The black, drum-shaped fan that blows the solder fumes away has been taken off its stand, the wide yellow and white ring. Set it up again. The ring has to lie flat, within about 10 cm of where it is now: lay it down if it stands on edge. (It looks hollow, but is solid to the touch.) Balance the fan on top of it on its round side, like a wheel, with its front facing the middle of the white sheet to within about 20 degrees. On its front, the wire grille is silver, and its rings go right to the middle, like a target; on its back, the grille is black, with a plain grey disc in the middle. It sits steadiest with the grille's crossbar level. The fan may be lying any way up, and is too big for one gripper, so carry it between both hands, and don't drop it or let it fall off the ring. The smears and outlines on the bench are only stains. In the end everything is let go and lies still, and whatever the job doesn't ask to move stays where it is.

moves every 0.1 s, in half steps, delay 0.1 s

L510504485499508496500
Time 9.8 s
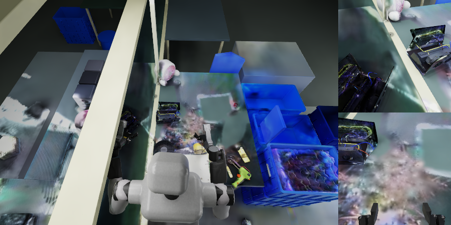C557 R556798401486559580599504514070e571791274 L428801406526561575595498469071e423787280

L522508473499516490500
L533518448498526484500
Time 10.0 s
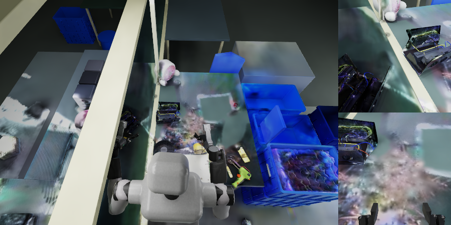C557 R556798401486559580599504514070e571791274 L430801404531560574593496465071e423787279

L546526427497536477500
L545530419495538477500
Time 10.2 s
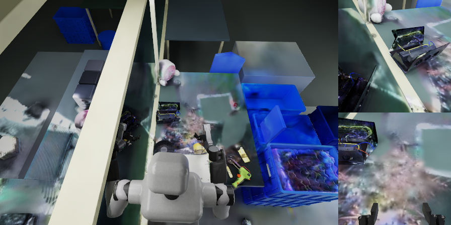C557 R556798401486559580599504514070e571791274 L435802398544557570588489454071e421785275

L543532419495538477500
L547530421497538477500
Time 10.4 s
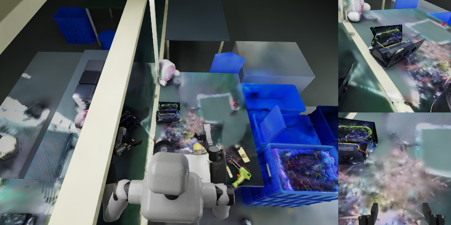C557 R556798401486559580599504514070e571791274 L441804390559553562579481442071e418783270

L547532421495538477500
L549530420495538477500e450466483
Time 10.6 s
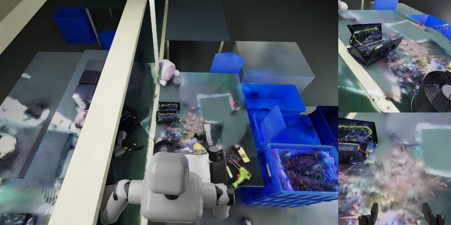C557 R556798401486559580599504514070e571791274 L446807382571547552568474431071e415781267

L549530422497538477500e443464491
L542534427494536481500
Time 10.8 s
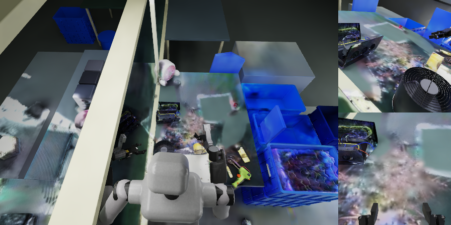C557 R556798401486559580599504514070e571791274 L452808375582540541555468422071e411778266

L538528438494530483500
L527516459498520488500e468480512
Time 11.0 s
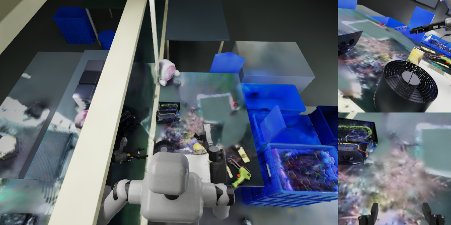C557 R556798401486559580599504514070e571791274 L456811367589535530542463417071e407776267

L518508472499514492500e462476511
L507512481498510498500
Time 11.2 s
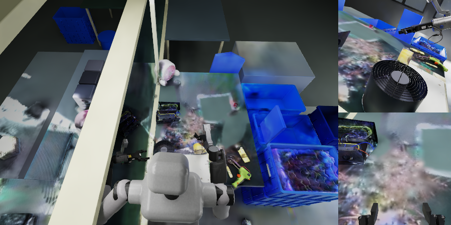C557 R556798401486559580599504514070e571791274 L459812364592531524535462415071e405775268

L503506492
hold
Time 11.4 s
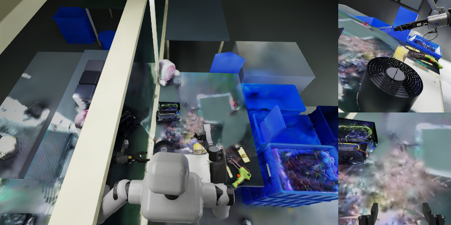C557 R556798401486559580599504514070e571791274 L459813362593530521532461414071e403774268

hold
hold
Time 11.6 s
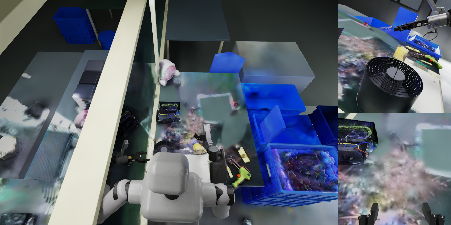C557 R556798401486559580599504514070e571790274 L459813362593530521532461414071e403774268

R505500493498492498500
R508502485499482496500
R524504473497470492500
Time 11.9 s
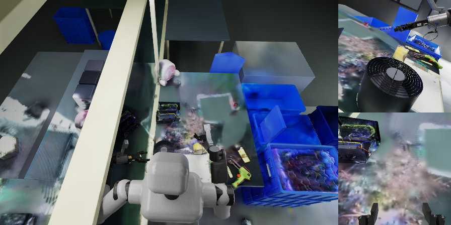C557 R556798400483559579598504519070e574790274 L459813362593530521532461414071e403774268

R531506464493458489500
R541508461494456485500
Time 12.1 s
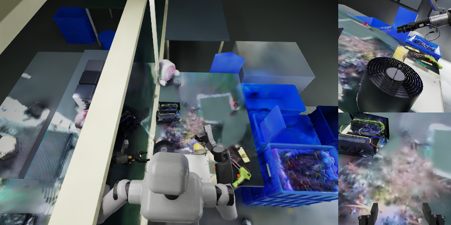C557 R556798397473560575595503532070e584786272 L459813362593530521532461414071e403774268

R541508461494456485500
R538512459492456485500
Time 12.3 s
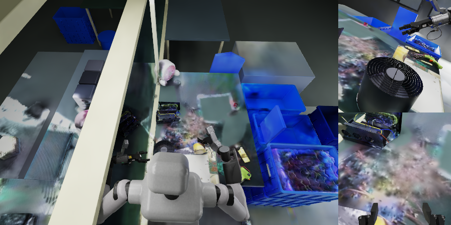C557 R559798393463562569588500547070e597779271 L459813362593530521532461414071e403774268

R540510459494456485500
R538508459494456487500
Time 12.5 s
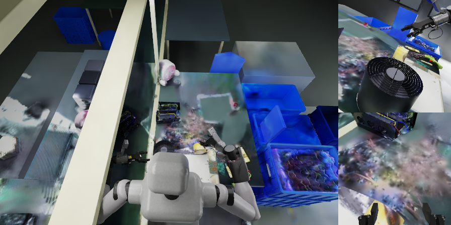C557 R562799388455565561579497562070e606771271 L459813362593530521532461414071e403774268

R539510461494458487500
R537508462494458487500e556422519
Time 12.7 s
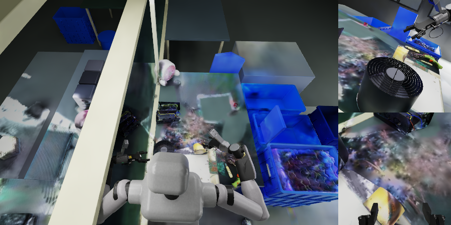C557 R565799384448568551567495574070e613763271 L459813362593530521532461414071e403774268

R535508460494456487500e549424527
R533510464494460487500
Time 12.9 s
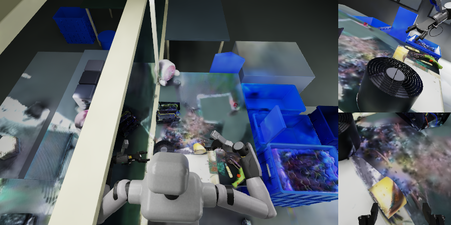C557 R567800380443571541554494584070e619756273 L459813362593530521532461414071e403774268

R528506471493468489500
R520502482497478492500
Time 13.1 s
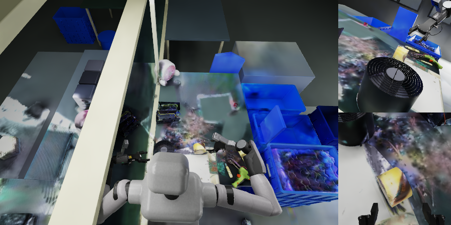C557 R570801376441574531541495591070e622750276 L459813362593530521532461414071e403774268

R515502490499484494500e520454519
R507502495498492498500e515462512
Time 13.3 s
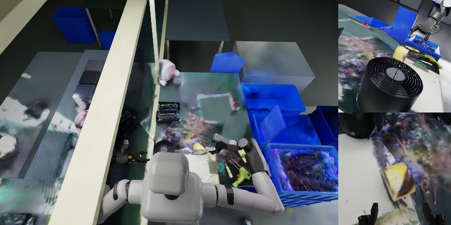C557 R572801374440576526534495594070e623747278 L459813362593530521532461414071e403774268

R508502499
hold
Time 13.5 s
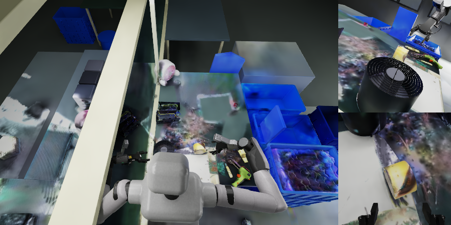C557 R572801374440577524532495595070e625743279 L459813362593530521532461414071e403774268

hold
hold
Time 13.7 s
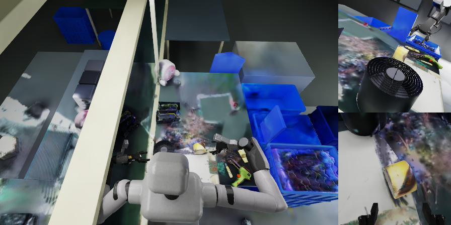C557 R572801374440577524532495595070e625743279 L459813362593530521532461414071e403774268

R493510509498488498500
R488518517497478496500
R481522534497468492500
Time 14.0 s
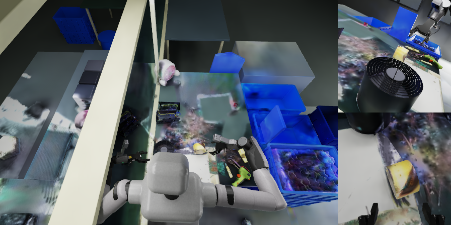C557 R572803374440578519526497596070e624745282 L459813362593530521532461414071e403774268

R472524545497460492500e470544603
R459528549499462494500e475510612
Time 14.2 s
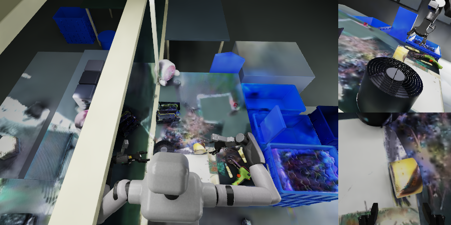C557 R570807376441580509513498599070e622749290 L459813362593530521532461414071e403774268

R462536545499464492500
R468538528499478494500
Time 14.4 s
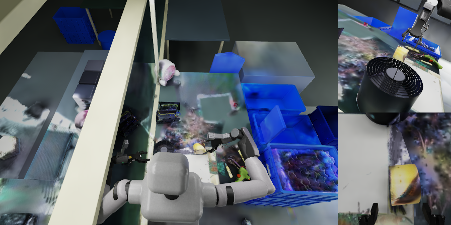C557 R566811380442582500500499600070e620750301 L459813362593530521532461414071e403774268

R470534516501492496500
R473532503e495492520
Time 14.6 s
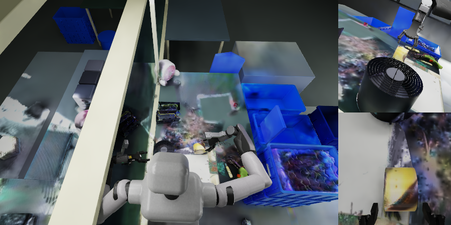C557 R563815382444583497494499600070e618750307 L459813362593530521532461414071e403774268

R476532497e500486516
R488526498
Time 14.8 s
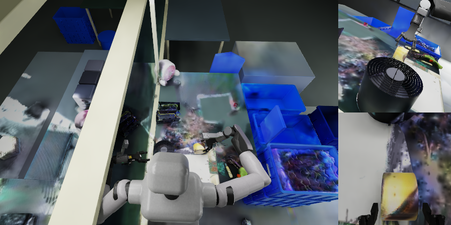C557 R560819382444583497493499600070e618749308 L459813362593530521532461414071e403774268

R488520500
R488516498
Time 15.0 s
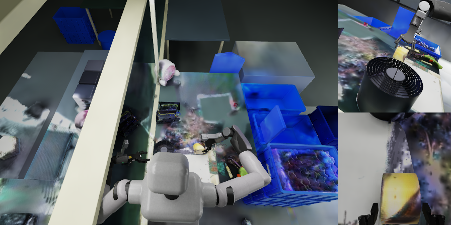C557 R559821382444583497493499600070e617749309 L459813362593530521532461414071e403774268

R492512497
R496506498498498500475e503486508
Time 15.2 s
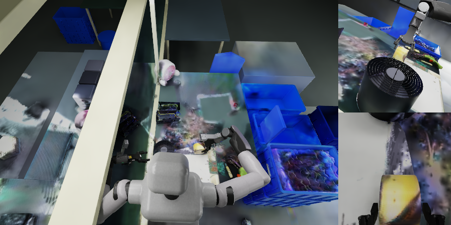C557 R558822382444583497493499600070e617749310 L459813362593530521532461414071e403774268

R496504499498498500475e503486508
R504500502500500498485
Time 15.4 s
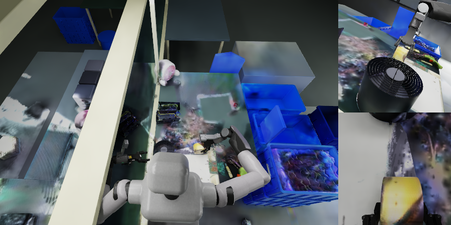C557 R557823382444583495492500600060e617749310 L459813362593530521532461414071e403774268

R502500502502502500487
R500500500500500500487
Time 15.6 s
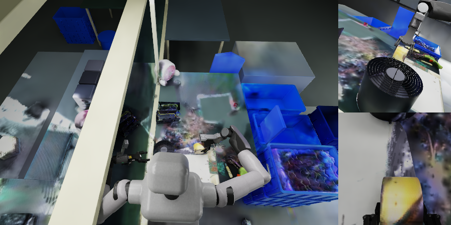C557 R558823382444583496493500600059e617748311 L459813362593530521532461414071e403774268

R498500498500500500487
hold
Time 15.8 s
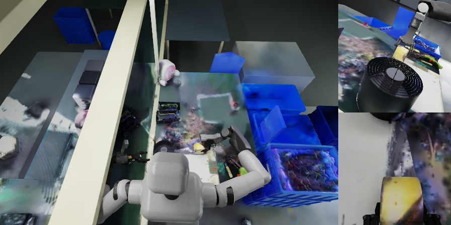C557 R558823382444583496493500600059e617748311 L459813362593530521532461414071e403774268

hold
hold
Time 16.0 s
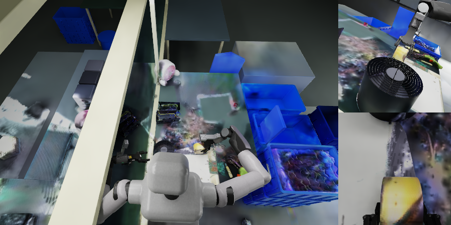C557 R557823382444583496493500600059e617748311 L459813362593530521532461414071e403774268

hold
R502494500508500501490
R502488500518500502490
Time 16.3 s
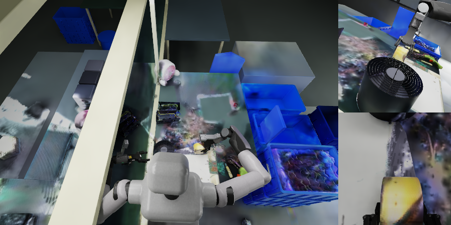C557 R557823382444583497493499600059e618747310 L459813362593530521532461414071e403774268

R502488496526500501490
R503488492532498502490
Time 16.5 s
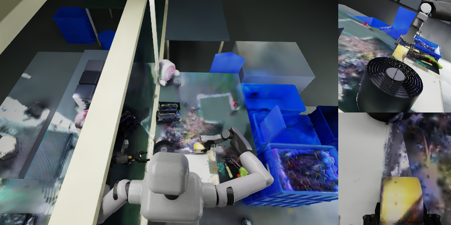C557 R558821383444582504493490599059e620746307 L459813362593530521532461414071e403774268

R503492490534498502490
R505496493532500502490
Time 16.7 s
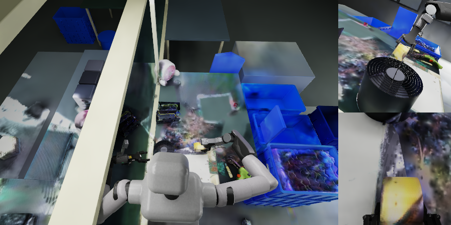C557 R558820383443581515493477597059e622743302 L459813362593530521532461414071e403774268

R505498493532500502490
R507498495532498502490
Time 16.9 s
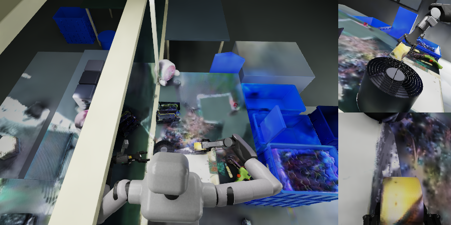C557 R558819383442578525494465593059e624740297 L459813362593530521532461414071e403774268

R507502493532498502490
R505506495532500502490
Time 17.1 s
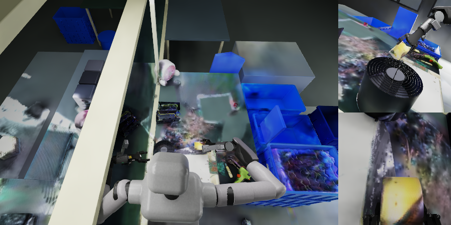C557 R559818384441573535494453588059e626738293 L459813362593530521532461414071e403774268

R503512490530500502490
R503512492532500504490
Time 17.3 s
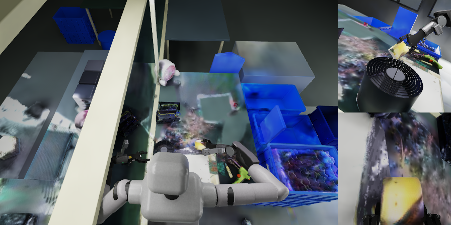C557 R559818385441567545494441581059e627736291 L459813362593530521532461414071e403774268

R503514492532498504490
R503518492530498502490
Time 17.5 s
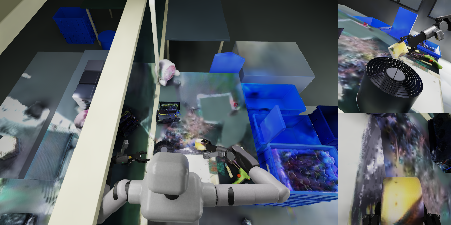C557 R560818385440560553495431572059e627735289 L459813362593530521532461414071e403774268

R505520495530500502490
R501520494530500504490
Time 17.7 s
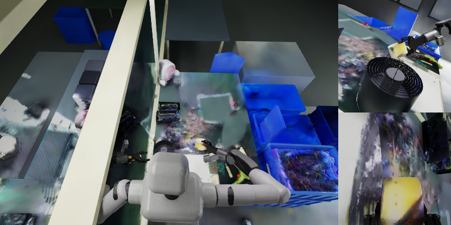C557 R560819385440553560495422563059e627736288 L459813362593530521532461414071e403774268

R499518492516500504490
R499518492512500502490
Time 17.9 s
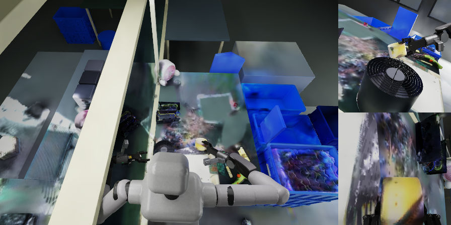C557 R561821385439546565496417555059e627737288 L459813362593530521532461414071e403774268

R498512498520500503490
R497520494520500503490
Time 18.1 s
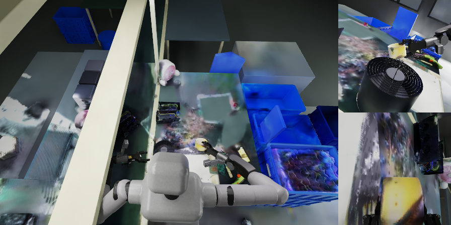C557 R561821385439541567496413550059e626739288 L459813362593530521532461414071e403774268

R499518494510500501490
R499510496
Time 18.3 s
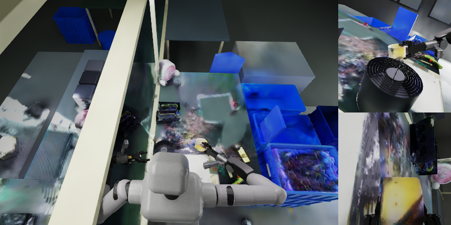C557 R561823384438536570497410544059e625741288 L459813362593530521532461414071e403774268

hold
hold
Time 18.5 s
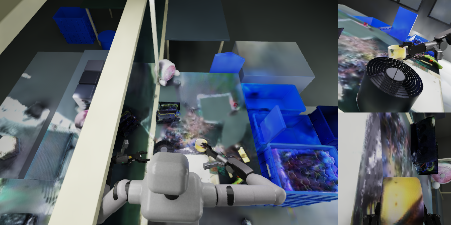C557 R561824384439536570497410544059e625742288 L459813362593530521532461414071e403774268

hold
R498500500500500500514
R498500500500500500513 L498500498
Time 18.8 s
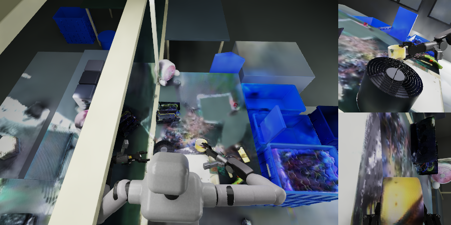C557 R561824384439536570497410544059e625742288 L459813362593530521532461414071e403774268

R510498487500500500510 L496500498500498502500e472476498
R521498475 L495500495e464466497
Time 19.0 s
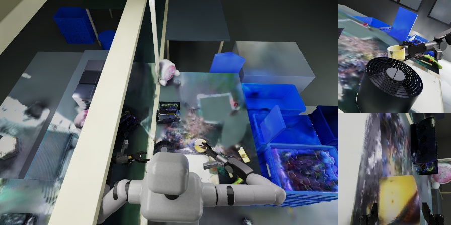C557 R561823384438536570497410543069e625741288 L459813362593530522533461414071e402773268

R536498458 L496506487
R541494451 L497504490500500502500
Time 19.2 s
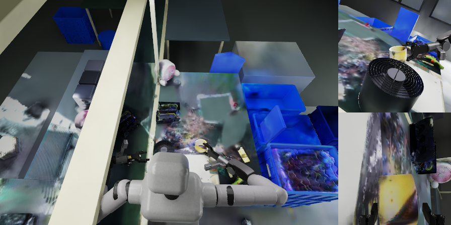C557 R563823381438535570497410543070e626739287 L459813362593531522533461414071e399770268

R540478455 L499500494e474472499
R533462462 L497500496502498502500e466464502
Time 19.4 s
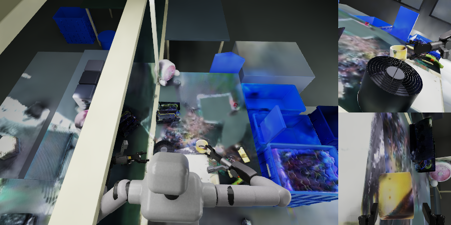C557 R567821377438535570497410543070e627735285 L458813362592530523534462414071e398768268

R489470462488498496500 L495506489
R447490457478494495500 L497504490
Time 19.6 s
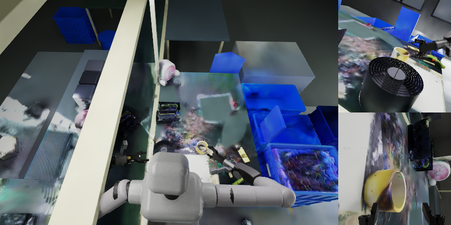C557 R569818373439537570497411545070e628729284 L458813361592531523535463414071e395765268

R403490467468488498500 L497500492
R387488483462484497500 L497500494502498500500e478472501
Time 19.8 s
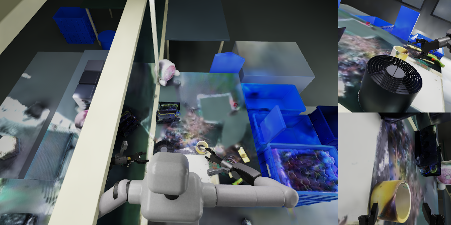C557 R562818369438546563494416554070e629726283 L458813361592532523535462414071e394764268

R382476523466478498500 L497500494e473466503
R384478552468476500500 L496506487499500504500
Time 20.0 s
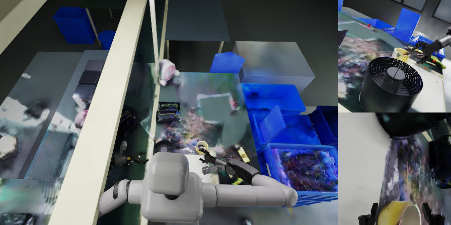C557 R551818367435556551488426566070e628728285 L457812361592531525536463414071e392762268

R391474579473474503500 L497502492
R398476588475474503500 L497500494
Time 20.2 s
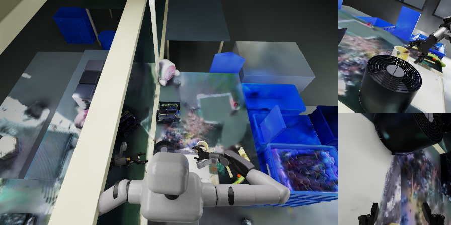C557 R540818371431563536481436574070e626738290 L457813360591532525536464414071e391760268

R411478583478478501500 L497500496e486480502
R420478572482480500500e426578601 L497500496500498502500e483476504
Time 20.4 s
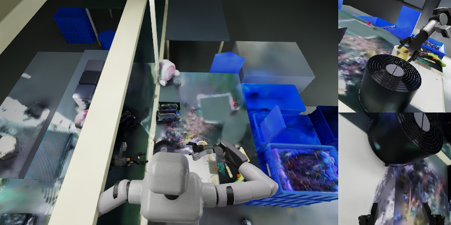C557 R530817378428566523474444579070e621748300 L456812359591532525536464414071e390759267

R443484551486484500500e440550575 L499504492
R457486537490490503500 L501502494
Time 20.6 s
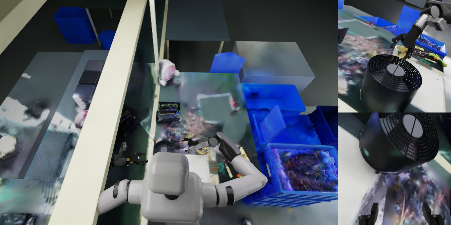C557 R523816384428568513468450580070e614755309 L456813359591533526537464414071e389757268

R481494520496496499500
R493496507
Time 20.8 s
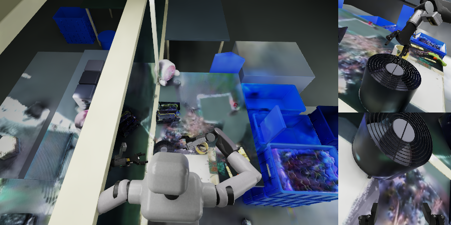C557 R520814387427568509466452581070e610758314 L456813359591533526537464414071e388757268

hold
hold
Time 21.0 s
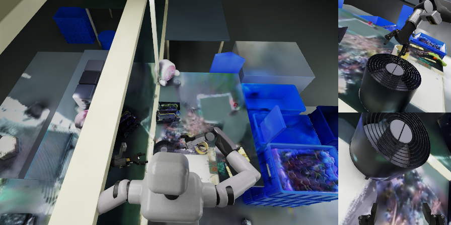C557 R519814387427568509465452581070e610758314 L456813359591533526537464414071e388757268

R489510494 L513508506
R475518489 L527518512
R458530478499498504500 L542528518500500498500
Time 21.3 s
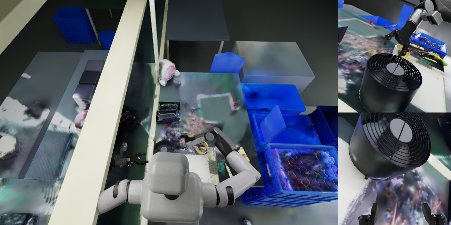C557 R518815387427568510466452581070e609758314 L458814359591533526537464414071e389758268

R451538473 L551534523499500496500
R449546471 L553540523
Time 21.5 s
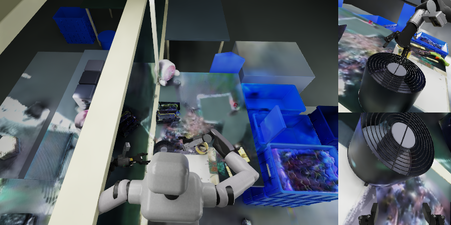C557 R514818386426567510466451580070e608760314 L462817361591533526537464415071e391761270

R453544474 L548542522
R470530482 L530526516
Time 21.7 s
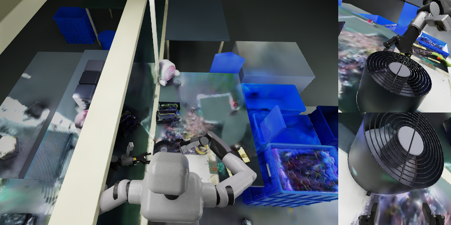C557 R509823383426567510466451580070e606763314 L467822363591532525537463415071e394766273

R483514488 L519508511
R487504494 L515500508
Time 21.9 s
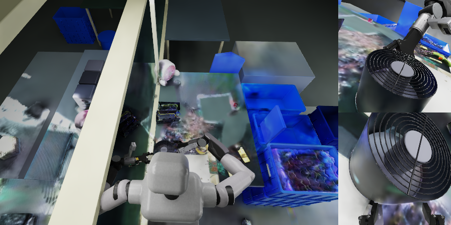C557 R507825382426567509466451580070e604764315 L469824364591532525537463415071e396768274

R483496490499498504500 L515496506
R483492488499496506500 L512490504502502498500
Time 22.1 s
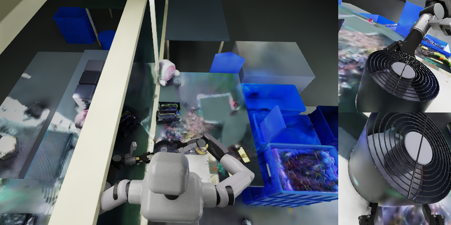C557 R506825381426567509466451580070e604764315 L471824365591532526537463415071e396769274

R482490486499496506500 L510490503
R478486483499496506500 L512488504502500496500
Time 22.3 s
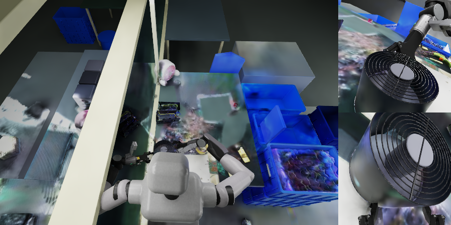C557 R505825381426566509466451580070e604765314 L471824365591532525537463415071e396769275

R478482483499496506500 L512482504
R478478485499496506500 L512478504
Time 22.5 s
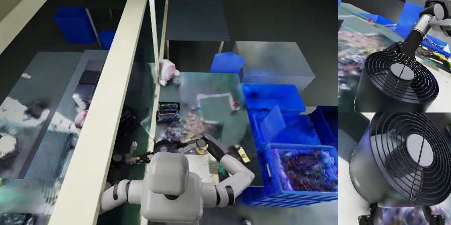C557 R505825381426566509466451580071e604764314 L471823365591532525537463415071e396769275

R478460485499494506500 L510460503
R478444483499494506500 L510446501
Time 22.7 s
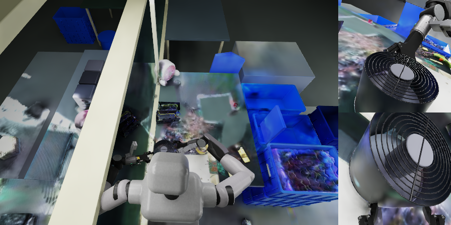C557 R505824381426566509466451581071e605764314 L471822365591532526537463415071e396769274

R478456485501494506500 L510458501
R478476483501494506500 L510478501
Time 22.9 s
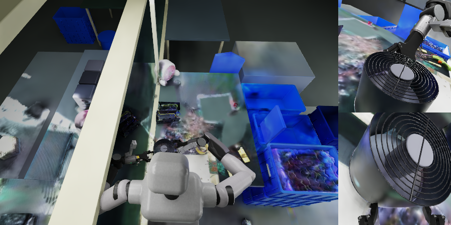C557 R505820381426566509466451580071e605763314 L471818365591532526537463415071e395767274

R478486481499494506500 L510488499
R478486481499494506500 L510488501
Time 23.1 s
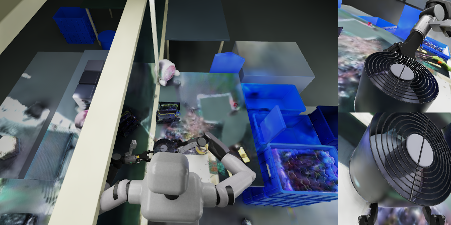C557 R505819381426566509466451580071e606763314 L471817365591532526537463415071e394767274

R478488483499494506500 L510488501
R478488483499494506500 L510488501
R478488483499494506500 L510488501
R478488483499494506500 L510488501
R478488483499494506500 L510488501
R478488483499494506500 L510488501
R478488483499494506500 L510488501
R478488483499494506500 L510488501
R478488483499494506500 L510488501
R492476481491498505500 L519476507497506490500
R505464480483502506500 L531464510492508481500
R522450485477508507500 L546452520487510474500
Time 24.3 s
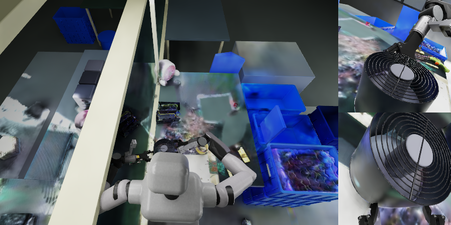C557 R507818380426566507468455583071e607762314 L472816366593529523534459415071e395768275

R532444484471512506500 L556446521482512469500
R536444487469514508500 L559446526480512469500
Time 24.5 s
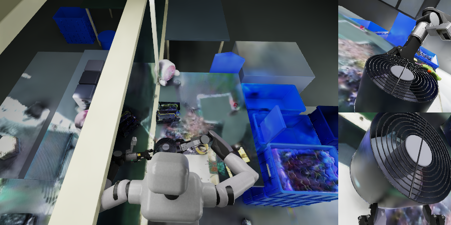C557 R511814379425566504472463589071e609760313 L476812367596522518527451417071e396770279

R536446487470514510500 L561450524478512471500
R536452487470514512500 L562454522477512473500e521520559
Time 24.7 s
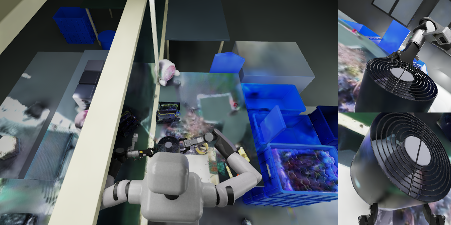C557 R517809379425566502479474594071e612757312 L481808370598514513519442421071e399773284

R536456487470516512500 L562456520475512475500e521516557
R534464484470516514500 L562460516475512479500
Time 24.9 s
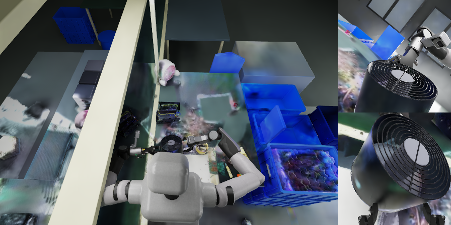C557 R522805378423563500486484598071e614755310 L486805372599507509512433427071e401775290

R534468484472518514500 L564460516475510479500
R534472484472518516500 L563464514474508481500
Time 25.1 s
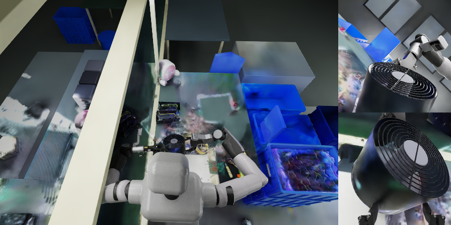C557 R527802378420560499494494600071e616753307 L490802374600502506505425434071e404777294

R534474484472518516500 L563464514474508481500
R532478486472520516500e521474477 L563468512474508484500e530514536
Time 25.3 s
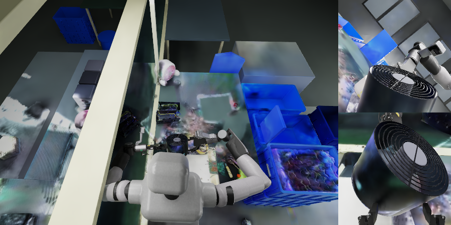C557 R532800377417556499502504600071e618751304 L495800376600497505500419442071e407779297

R532482486473520519500e519472476 L563468512474506486500e530512532
R532488484473518519500 L563472508473508488500
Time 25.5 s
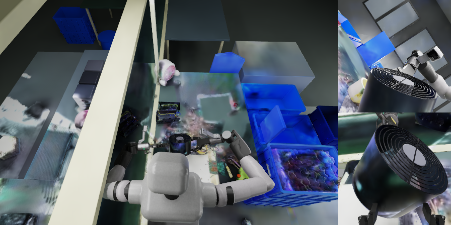C557 R537798376414551501510515598071e620748302 L500799379600494505497413450071e410780300

R532490484473520519500 L565474509473506490500
R532490484475522519500 L565474510473506492500
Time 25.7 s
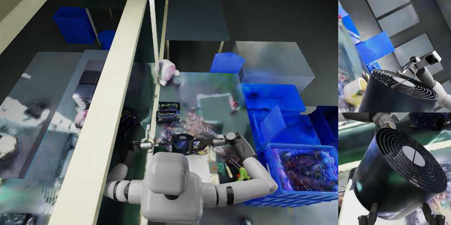C557 R541797376411546504517525595071e622746299 L505798380600493504495408460071e413781303

R530492484477522519500 L563472510475506493500
R528494486477520521500 L563474510474504495500
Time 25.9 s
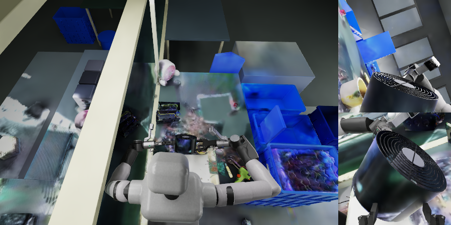C557 R546796375409541508524534591071e624744295 L510798382600493505494405470071e417783304

R528496486477520521500 L563474508474504495500e536508521
R526496485479522521500 L561476508476504497500e531504524
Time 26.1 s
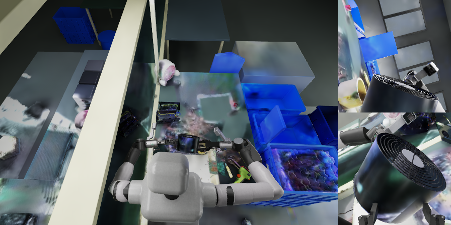C557 R550796375408536513529543586071e625742293 L514797384600494506495402480071e421785306

R525500481479522521500 L564480504478506501500
R524502483479522521500 L564480504477506503500
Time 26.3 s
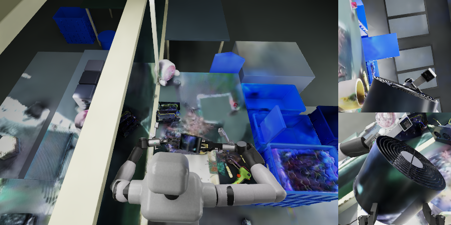C557 R554796374407530519533551579071e626740290 L519797386600496506496401489071e424785308

R524500485479522523500 L564480504479506503500e537502527
R522500487481524524500 L566480503481506506500e520492535
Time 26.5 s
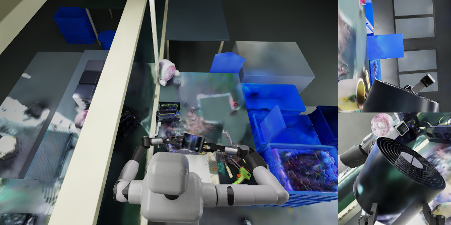C557 R558796373407525526536560572071e627737288 L524797388600499507500400498071e429786309

R522506485481524522500 L566484501481508508500
R522506485483524522500 L567486499483508510500
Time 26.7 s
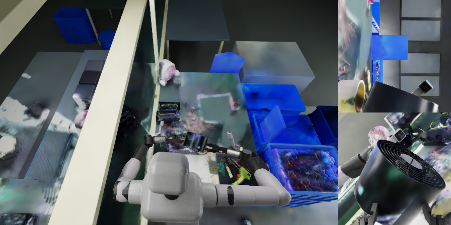C557 R561796373408520534538567564071e627735286 L528798390600504507504400506071e430785312

R522506487483524522500 L568484501483506510500
R518506488485522520500 L565484498487506510500e508480547
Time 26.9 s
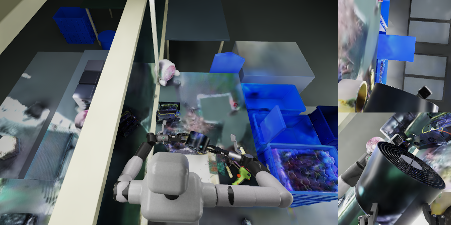C557 R565797372411515542539574555071e628734284 L533798392599510506509401514071e432784316

R511504489488518519500 L557484497489506509500e506478545
R506502489490514517500 L547482492493508507500
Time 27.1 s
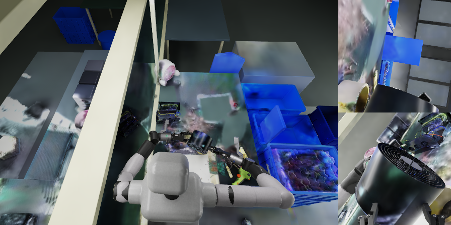C557 R568798372414512549538579548071e628732284 L537799393599516506515403519071e433783320

R499498492495506509500 L538480489498508500500
R497498494497504508500 L536478489498506498500
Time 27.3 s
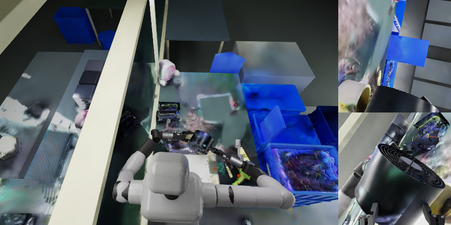C557 R570799371416510553537582544071e628732283 L540799394598520504519404522071e433781323

R498496498497506510500 L536480489496506499500
R497496496497506510500 L536480489496506499500
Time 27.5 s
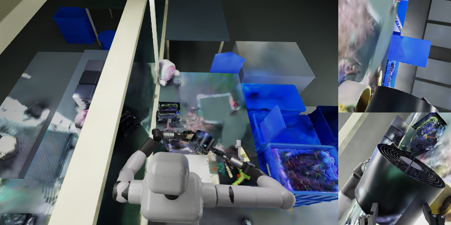C557 R570799371417510555537583542071e628732283 L541800395597522504521405523071e434781324

R496494498497506508500 L534478488498506500500
R496494498497506508500 L534478488498506498500
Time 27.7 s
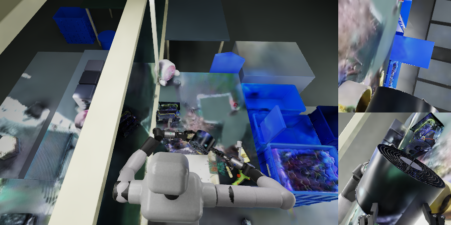C557 R571799371418508557536585539071e628731283 L543800395597525504523406525071e436780325

R496496498497506508500 L534478488498506498500e529502506
R498496498497504508500 L534480486496506499500e532502504
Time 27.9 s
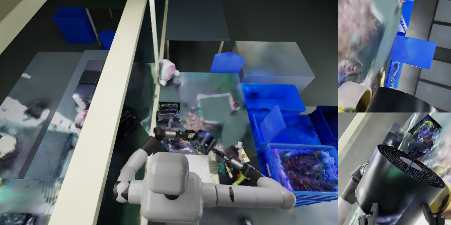C557 R572800370420508559536586537071e628731282 L544800396596526503525407525071e437780326

R494494499499502506500 L530478486499506496500
R492492499 L526476485501506494500
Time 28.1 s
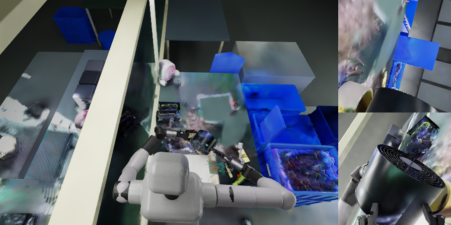C557 R573800370421507560535587535071e628731282 L545800396596529503527407527071e439780326

R490492499 L522476485501506492500
R490492499 L522476483501506492500
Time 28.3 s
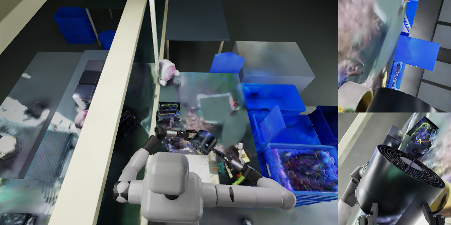C557 R573800370421507561535587535071e628731282 L545800396596529502527408527071e439780327

R490492501 L522476483501504492500
R490492501 L522476485501504492500
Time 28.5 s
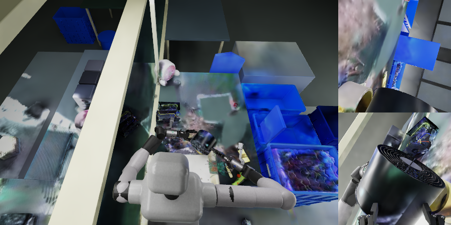C557 R573800370421507561535587535071e628731282 L545800396596529502527408527071e439780327

R490492501 L522476483501506492500
R490492501 L520476482501506492500
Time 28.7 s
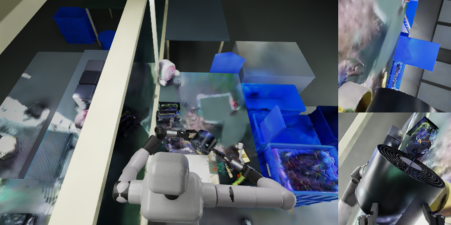C557 R573800370421507561535587535071e628731282 L545800396596528503527408527071e439780327

R490492501 L520476482501506492500
R490492501 L522476483501506492500
R490492501 L522476483501506492500
R490492501 L522476483501506492500
R490492501 L520476482501506492500
R490492501 L520476482501506492500
R494496503503498508500 L524476485502506498500
R495502505504498513500 L528476487504506502500
R495504507506498515500 L530476490505504505500
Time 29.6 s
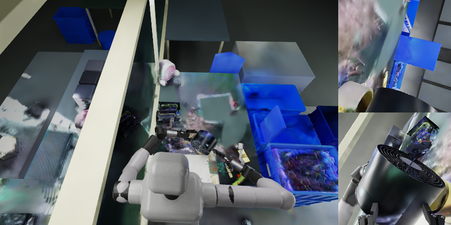C557 R573801370421505561533588535071e628733282 L545800396595530502529408527071e440780327

R495506509506498515500 L530478490505504507500
R495504507506500513500 L526482487506506503500
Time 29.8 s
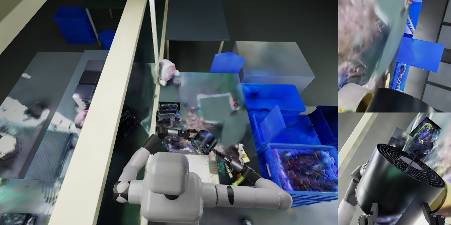C557 R574803370420501560529589536071e627737282 L546800397594534503532409526071e440779328

R493500507505500509500 L524484485504506499500e523504497
R491500505 L522490483502506496500e523508491
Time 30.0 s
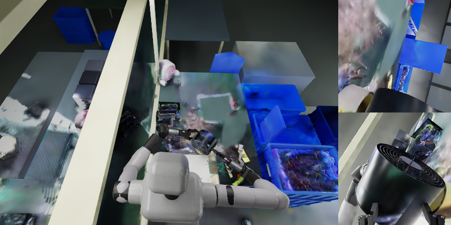C557 R574804371420498561526589537071e626741283 L547800397593537504535409524071e441779329

R491502505 L520492482499506494500
R494502503 L516496484499504496500
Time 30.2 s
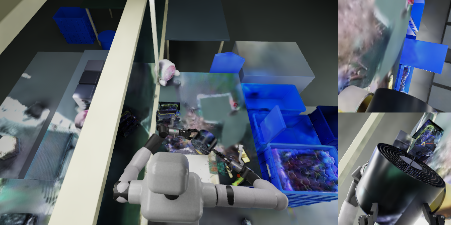C557 R574804371420497560525589538071e625742283 L547800397593537504535409524071e442779328

R496504503500500500500 L512500487
R496502501 L512498487
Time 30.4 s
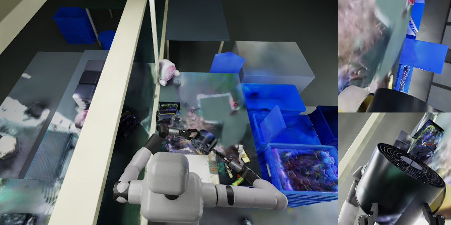C557 R574804371420496560525589538071e625743283 L547800398593537504535409524071e443779328

R496502501 L507500489500502500500
R498504502 L505502491
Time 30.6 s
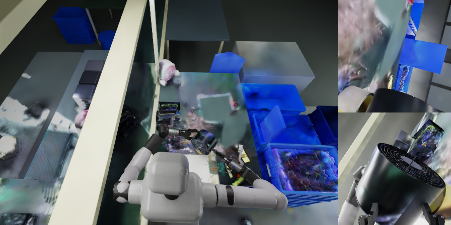C557 R574804371420496560525589538071e625743283 L547801398593536504534409524071e443779328

R500504502498500498500 L503504492500502500500
R502504500 L499506496
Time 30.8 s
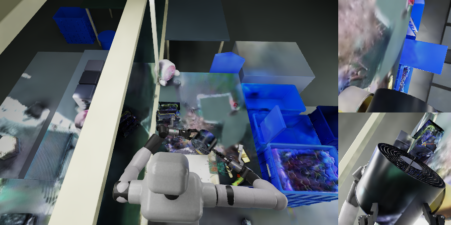C557 R574804371420496560525589538071e625743283 L547801398593537504535409524071e442779328

R504504497e499504490 L494506497500502502500
R504504497e497506490 L496506498
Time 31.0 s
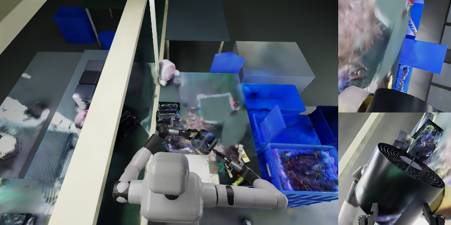C557 R574804371420497560525589538071e625743283 L547801398593536504534409524071e442779328

R502504498 L498504500
hold
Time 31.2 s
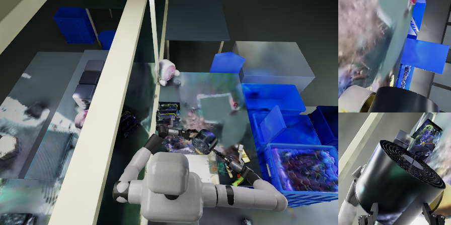C557 R574805371420497560526589538071e625743282 L546802397593537503535410524071e442779328

hold
hold
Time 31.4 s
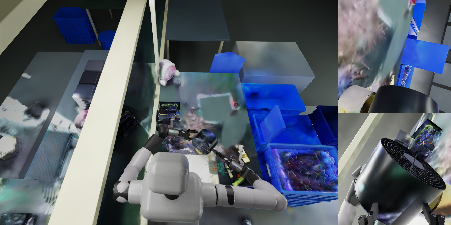C557 R574805371420497560526589538071e625743282 L546802397593537503535410524071e442779328

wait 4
R502500498 L498500502
R504500497 L496500503
R509500493 L493500505
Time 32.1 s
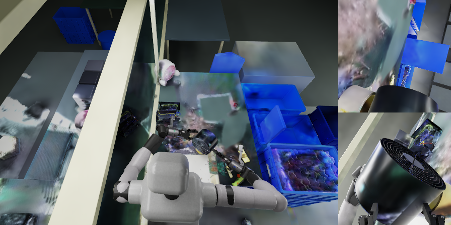C557 R575805371420497560526589538071e625743281 L546802397593537503536410524071e442779328

R511498493 L491498509
R511500491 L489498511
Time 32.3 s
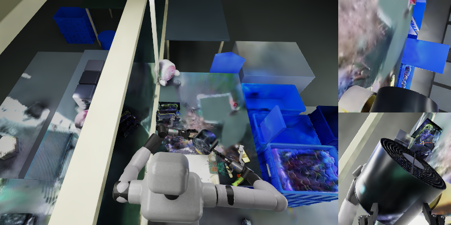C557 R575805370420497560525589538071e625743281 L545802398593537503536410524071e442779328

R511498491 L489500511
R509500493 L491500507
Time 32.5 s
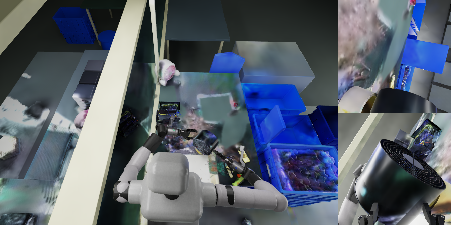C557 R576805369420497560525589538071e625743281 L544802399593537503536410524071e442779329

R504500497 L495498505
L498498504
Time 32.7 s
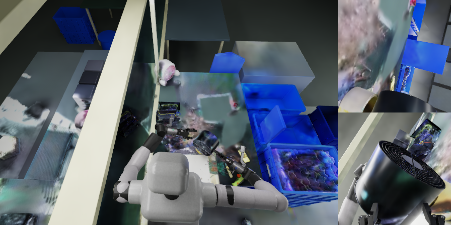C557 R577805369420498560526589537071e625742281 L544802399593537503536410524071e441778329

Le507504495
Le507504495
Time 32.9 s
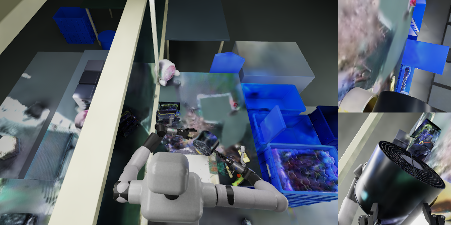C557 R577805369420498560526589537071e625742281 L544802400593538503536410524071e441778329

hold
hold
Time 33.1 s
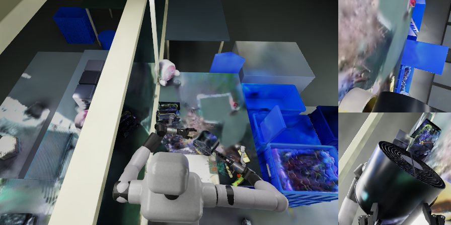C557 R577805369420497560526589538071e625742281 L544801400593537503536410524071e442779329

hold
L514502488
L529500480
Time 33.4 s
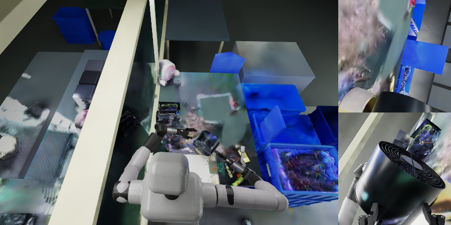C557 R577805369420497560526589538071e625742281 L544802399593537503536410524071e442779329

L534498474
L529498476
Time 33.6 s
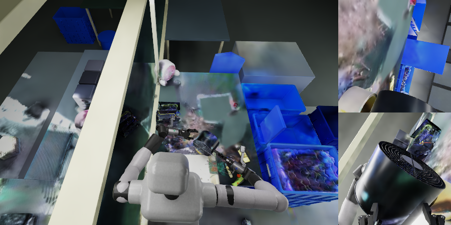C557 R577805369420497560526589538071e625742281 L547802397593537503535410524071e443780328

L520498482
R500498500 L514498486
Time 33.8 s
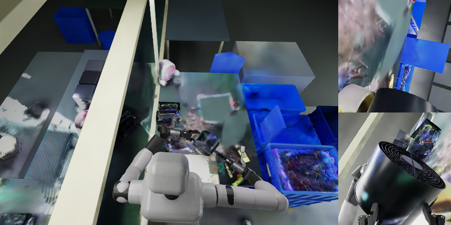C557 R577805369420497560526589538071e625742281 L549801395593537503535410524071e444780327

R498496500 L513492490500502498500
R494494499502500502500 L518488486501504496500
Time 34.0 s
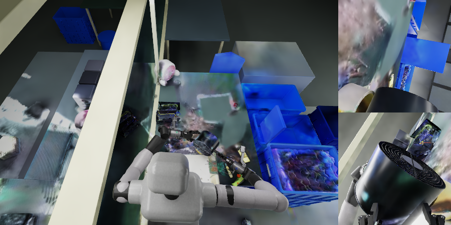C557 R577805369420498561526589537071e625742281 L550801395593537504536410524071e445781326

R492492501 L520482484501504494500
R490490501 L523478481501506492500
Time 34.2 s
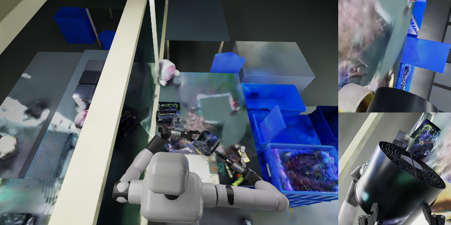C557 R577805369421498561526589537071e625742281 L550801395593538504536410524071e445781326

R488482502 L520470482501506492500
R485478504e501496492 L518464484501506494500
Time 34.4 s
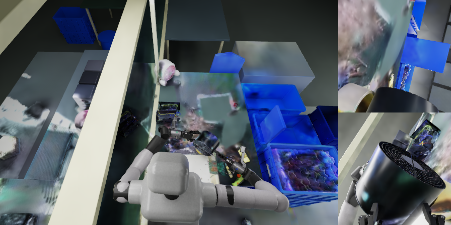C557 R577804368421498561526589537071e626741281 L550801395593537504535410524071e445781326

R478478511e499504494 L509466491501506494500
R470482516 L501470496501506492500
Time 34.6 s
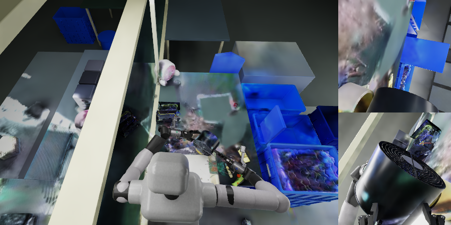C557 R577803369421498561526589537071e626740280 L550800395593538504536410524071e445780326

R465490518 L496478498501506492500
R465496518 L496484498501504494500
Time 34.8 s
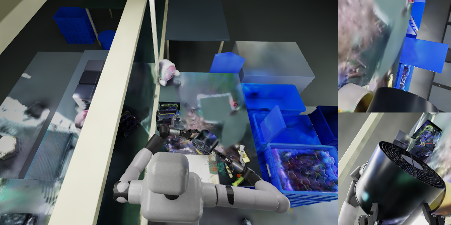C557 R575803370421498561526589537071e626741280 L548799396593538503536410524071e444780327

R476498513 L505486493501504494500
R485500508 L514488486501506492500
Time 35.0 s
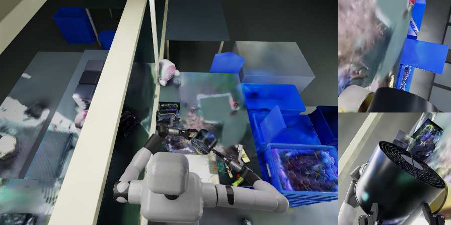C557 R573803371421498561526589537071e625742280 L546800398592538504536410524071e443780327

R489502505 L520490482501506492500
R489502505 L520492482501506494500
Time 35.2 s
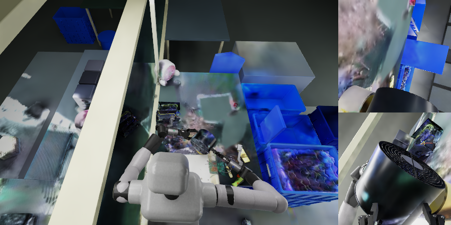C557 R572804371421498561526589537071e625744280 L545801398593538504536410524071e443780327

R494500503 L516492486499504494500
R496500503 L511494489499504496500
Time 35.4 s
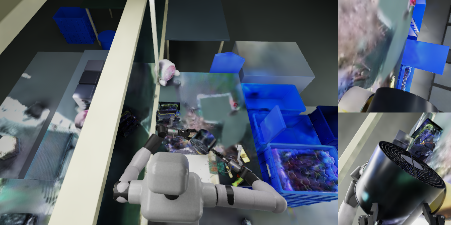C557 R572805372421497561526589537071e624745280 L545801398593537504536410524071e443780327

R498500504 L507498491498502498500
R498500502500500500500 L503500494
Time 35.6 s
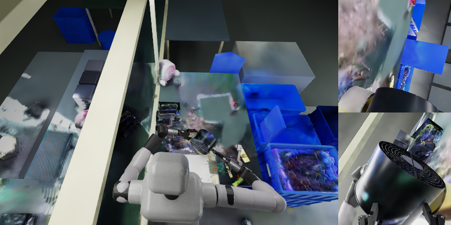C557 R572805372421497561525589538071e624745280 L545802398593537504535410524071e443780327

L503500494
R500500500 L500500498500500500500
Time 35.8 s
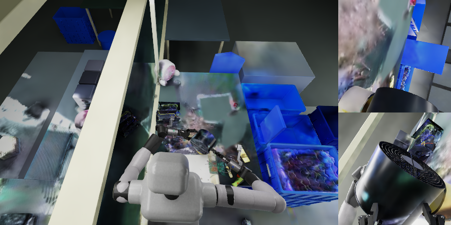C557 R572805372421497561525589538071e624745280 L545802398593537504535410525071e443780327

R504502499 L496502501
R507502495 L494500503
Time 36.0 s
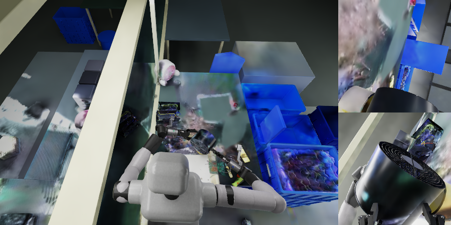C557 R572805372421497561525589538071e624745280 L545802398593537504535410525071e442780327

R509502491 L489500507
R507502495e499502490 L493500507
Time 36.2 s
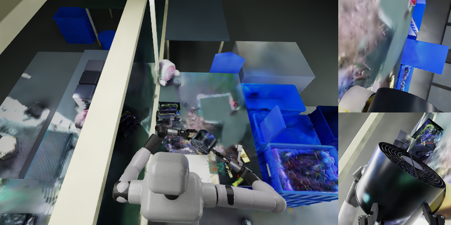C557 R573805371421497561525589538071e624745280 L544802398593537503535410525071e442780327

R504502499e497504490 L495500505
hold
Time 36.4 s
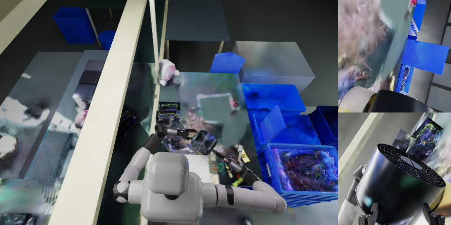C557 R573805371420497561525589538071e624745279 L544802398593537503535410525071e442780327

L500496502
L500496502
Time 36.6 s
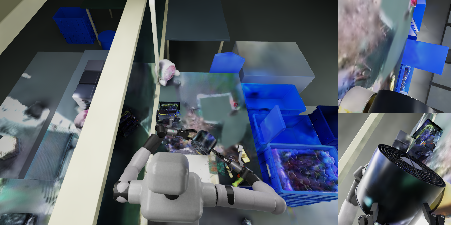C557 R574805371421497561525589538071e624746279 L544802398593537503535410525071e442780328

L498498502
L500498502
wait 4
R502502498
R505502495
R507500493
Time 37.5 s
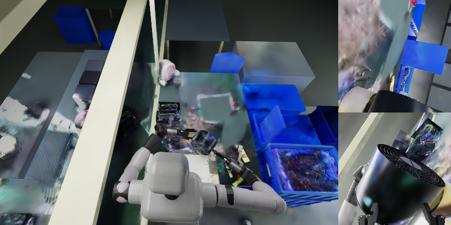C557 R574805370421497561525589538071e624746279 L544802399593537504535410525071e442779328

R509498493
R509498495
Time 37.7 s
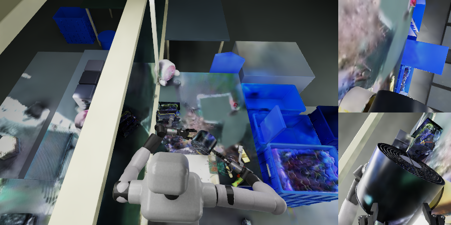C557 R574805370420497561525589538071e624745279 L544802399593537504535410525071e442779328

R509500495
R506500497
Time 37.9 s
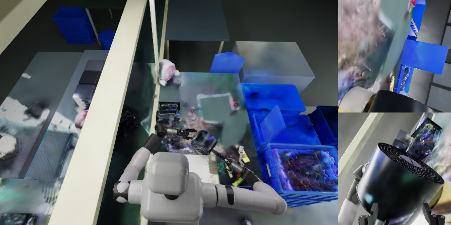C557 R575805369420497561525589538071e624745279 L544802399593537504535410525071e442779328

R504498499
R504498501
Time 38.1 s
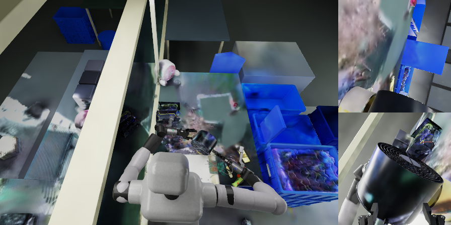C557 R575806369421497561525589537071e624745279 L544802399593537504535410525071e442779328

hold
hold
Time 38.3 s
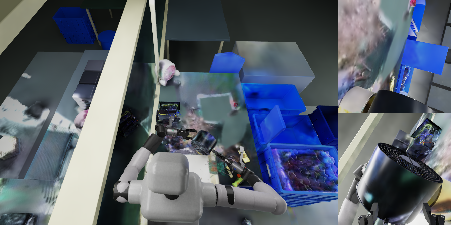C557 R575806369421497561526589537071e624745279 L544802399593537504535410525071e442779328

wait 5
R509496491 L489498509
R518492482 L477494519
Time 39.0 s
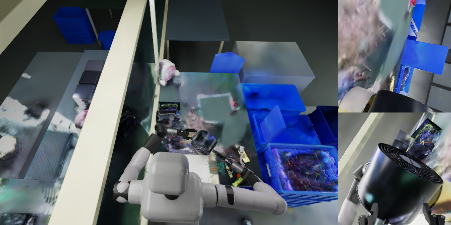C557 R576805369421497561525589538071e624744279 L544802399593537503535410524071e442779328

R523488479 L470488526
R521486479 L472484527
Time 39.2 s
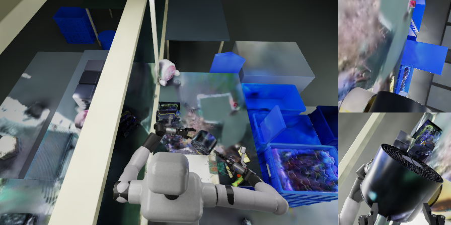C557 R578804367421496561525589538071e625742278 L541801401593537503535410524071e441778329

R516488482 L477484521
R510494487 L484490514
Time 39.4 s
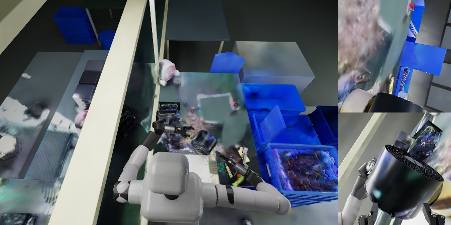C557 R580802365421496561525589538071e626740278 L539799403593537503535410524071e440777330

R514484486 L480484518
R521472479 L473474523
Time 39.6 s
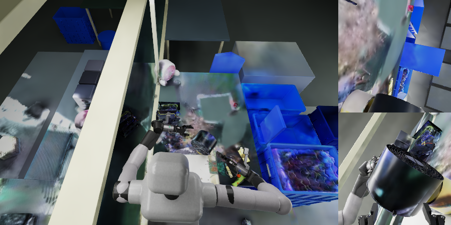C557 R581801364421497561525589538071e627737278 L537798404593537503535410525071e440776331

R514484484 L479480519
R503500492 L491494509e506500501
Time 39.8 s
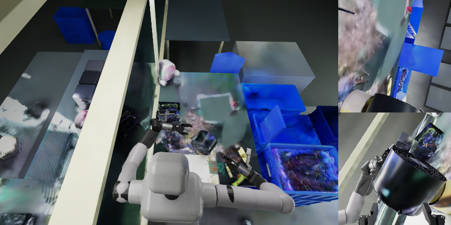C557 R584798362421496561525589538071e627734279 L535796406593537503535410524071e439775333

Le508504497
hold
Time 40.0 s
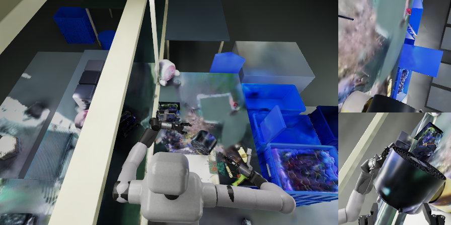C557 R584798362421497561525589538071e628733279 L534795407593537504535410524071e439775333

hold
L500504498
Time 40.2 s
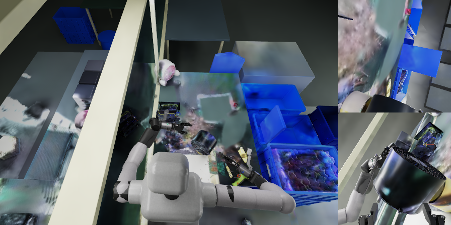C557 R584798362421497561525589538071e628733279 L534795407593537504535409524071e439775333

hold
hold
hold
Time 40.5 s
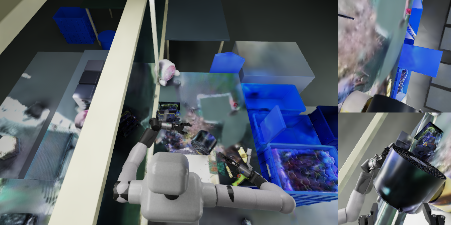C557 R584798362421497561525589538071e628733279 L534795407593537504535410524071e439775333

hold
hold
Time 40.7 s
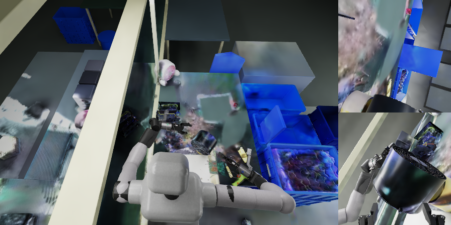C557 R584798362421497561525589538071e628733279 L534795407593537504535410525071e439775333

hold
hold
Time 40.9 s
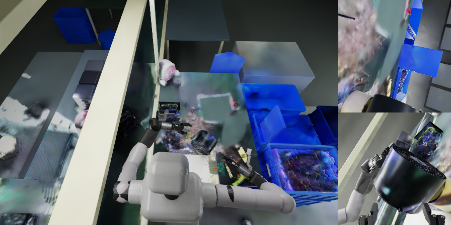C557 R584798362421497561525589538071e628733279 L534796407593537504535410525071e439775333

hold
hold
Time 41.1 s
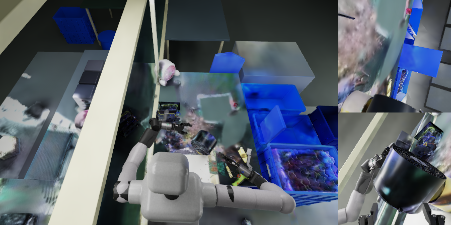C557 R584798362421497561525589538071e628733279 L534795407593537504535410524071e439776333

hold
hold
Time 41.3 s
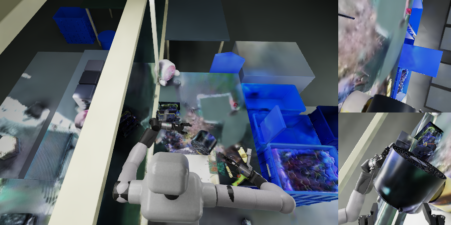C557 R584798362421497561525589538071e628733279 L534795407593537504535410525071e439776333

hold
hold
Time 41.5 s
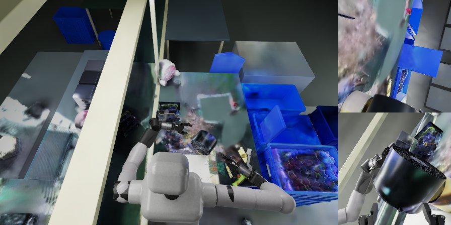C557 R584798362421497561525589538071e628733279 L534795407593537504535410525071e439776333

done
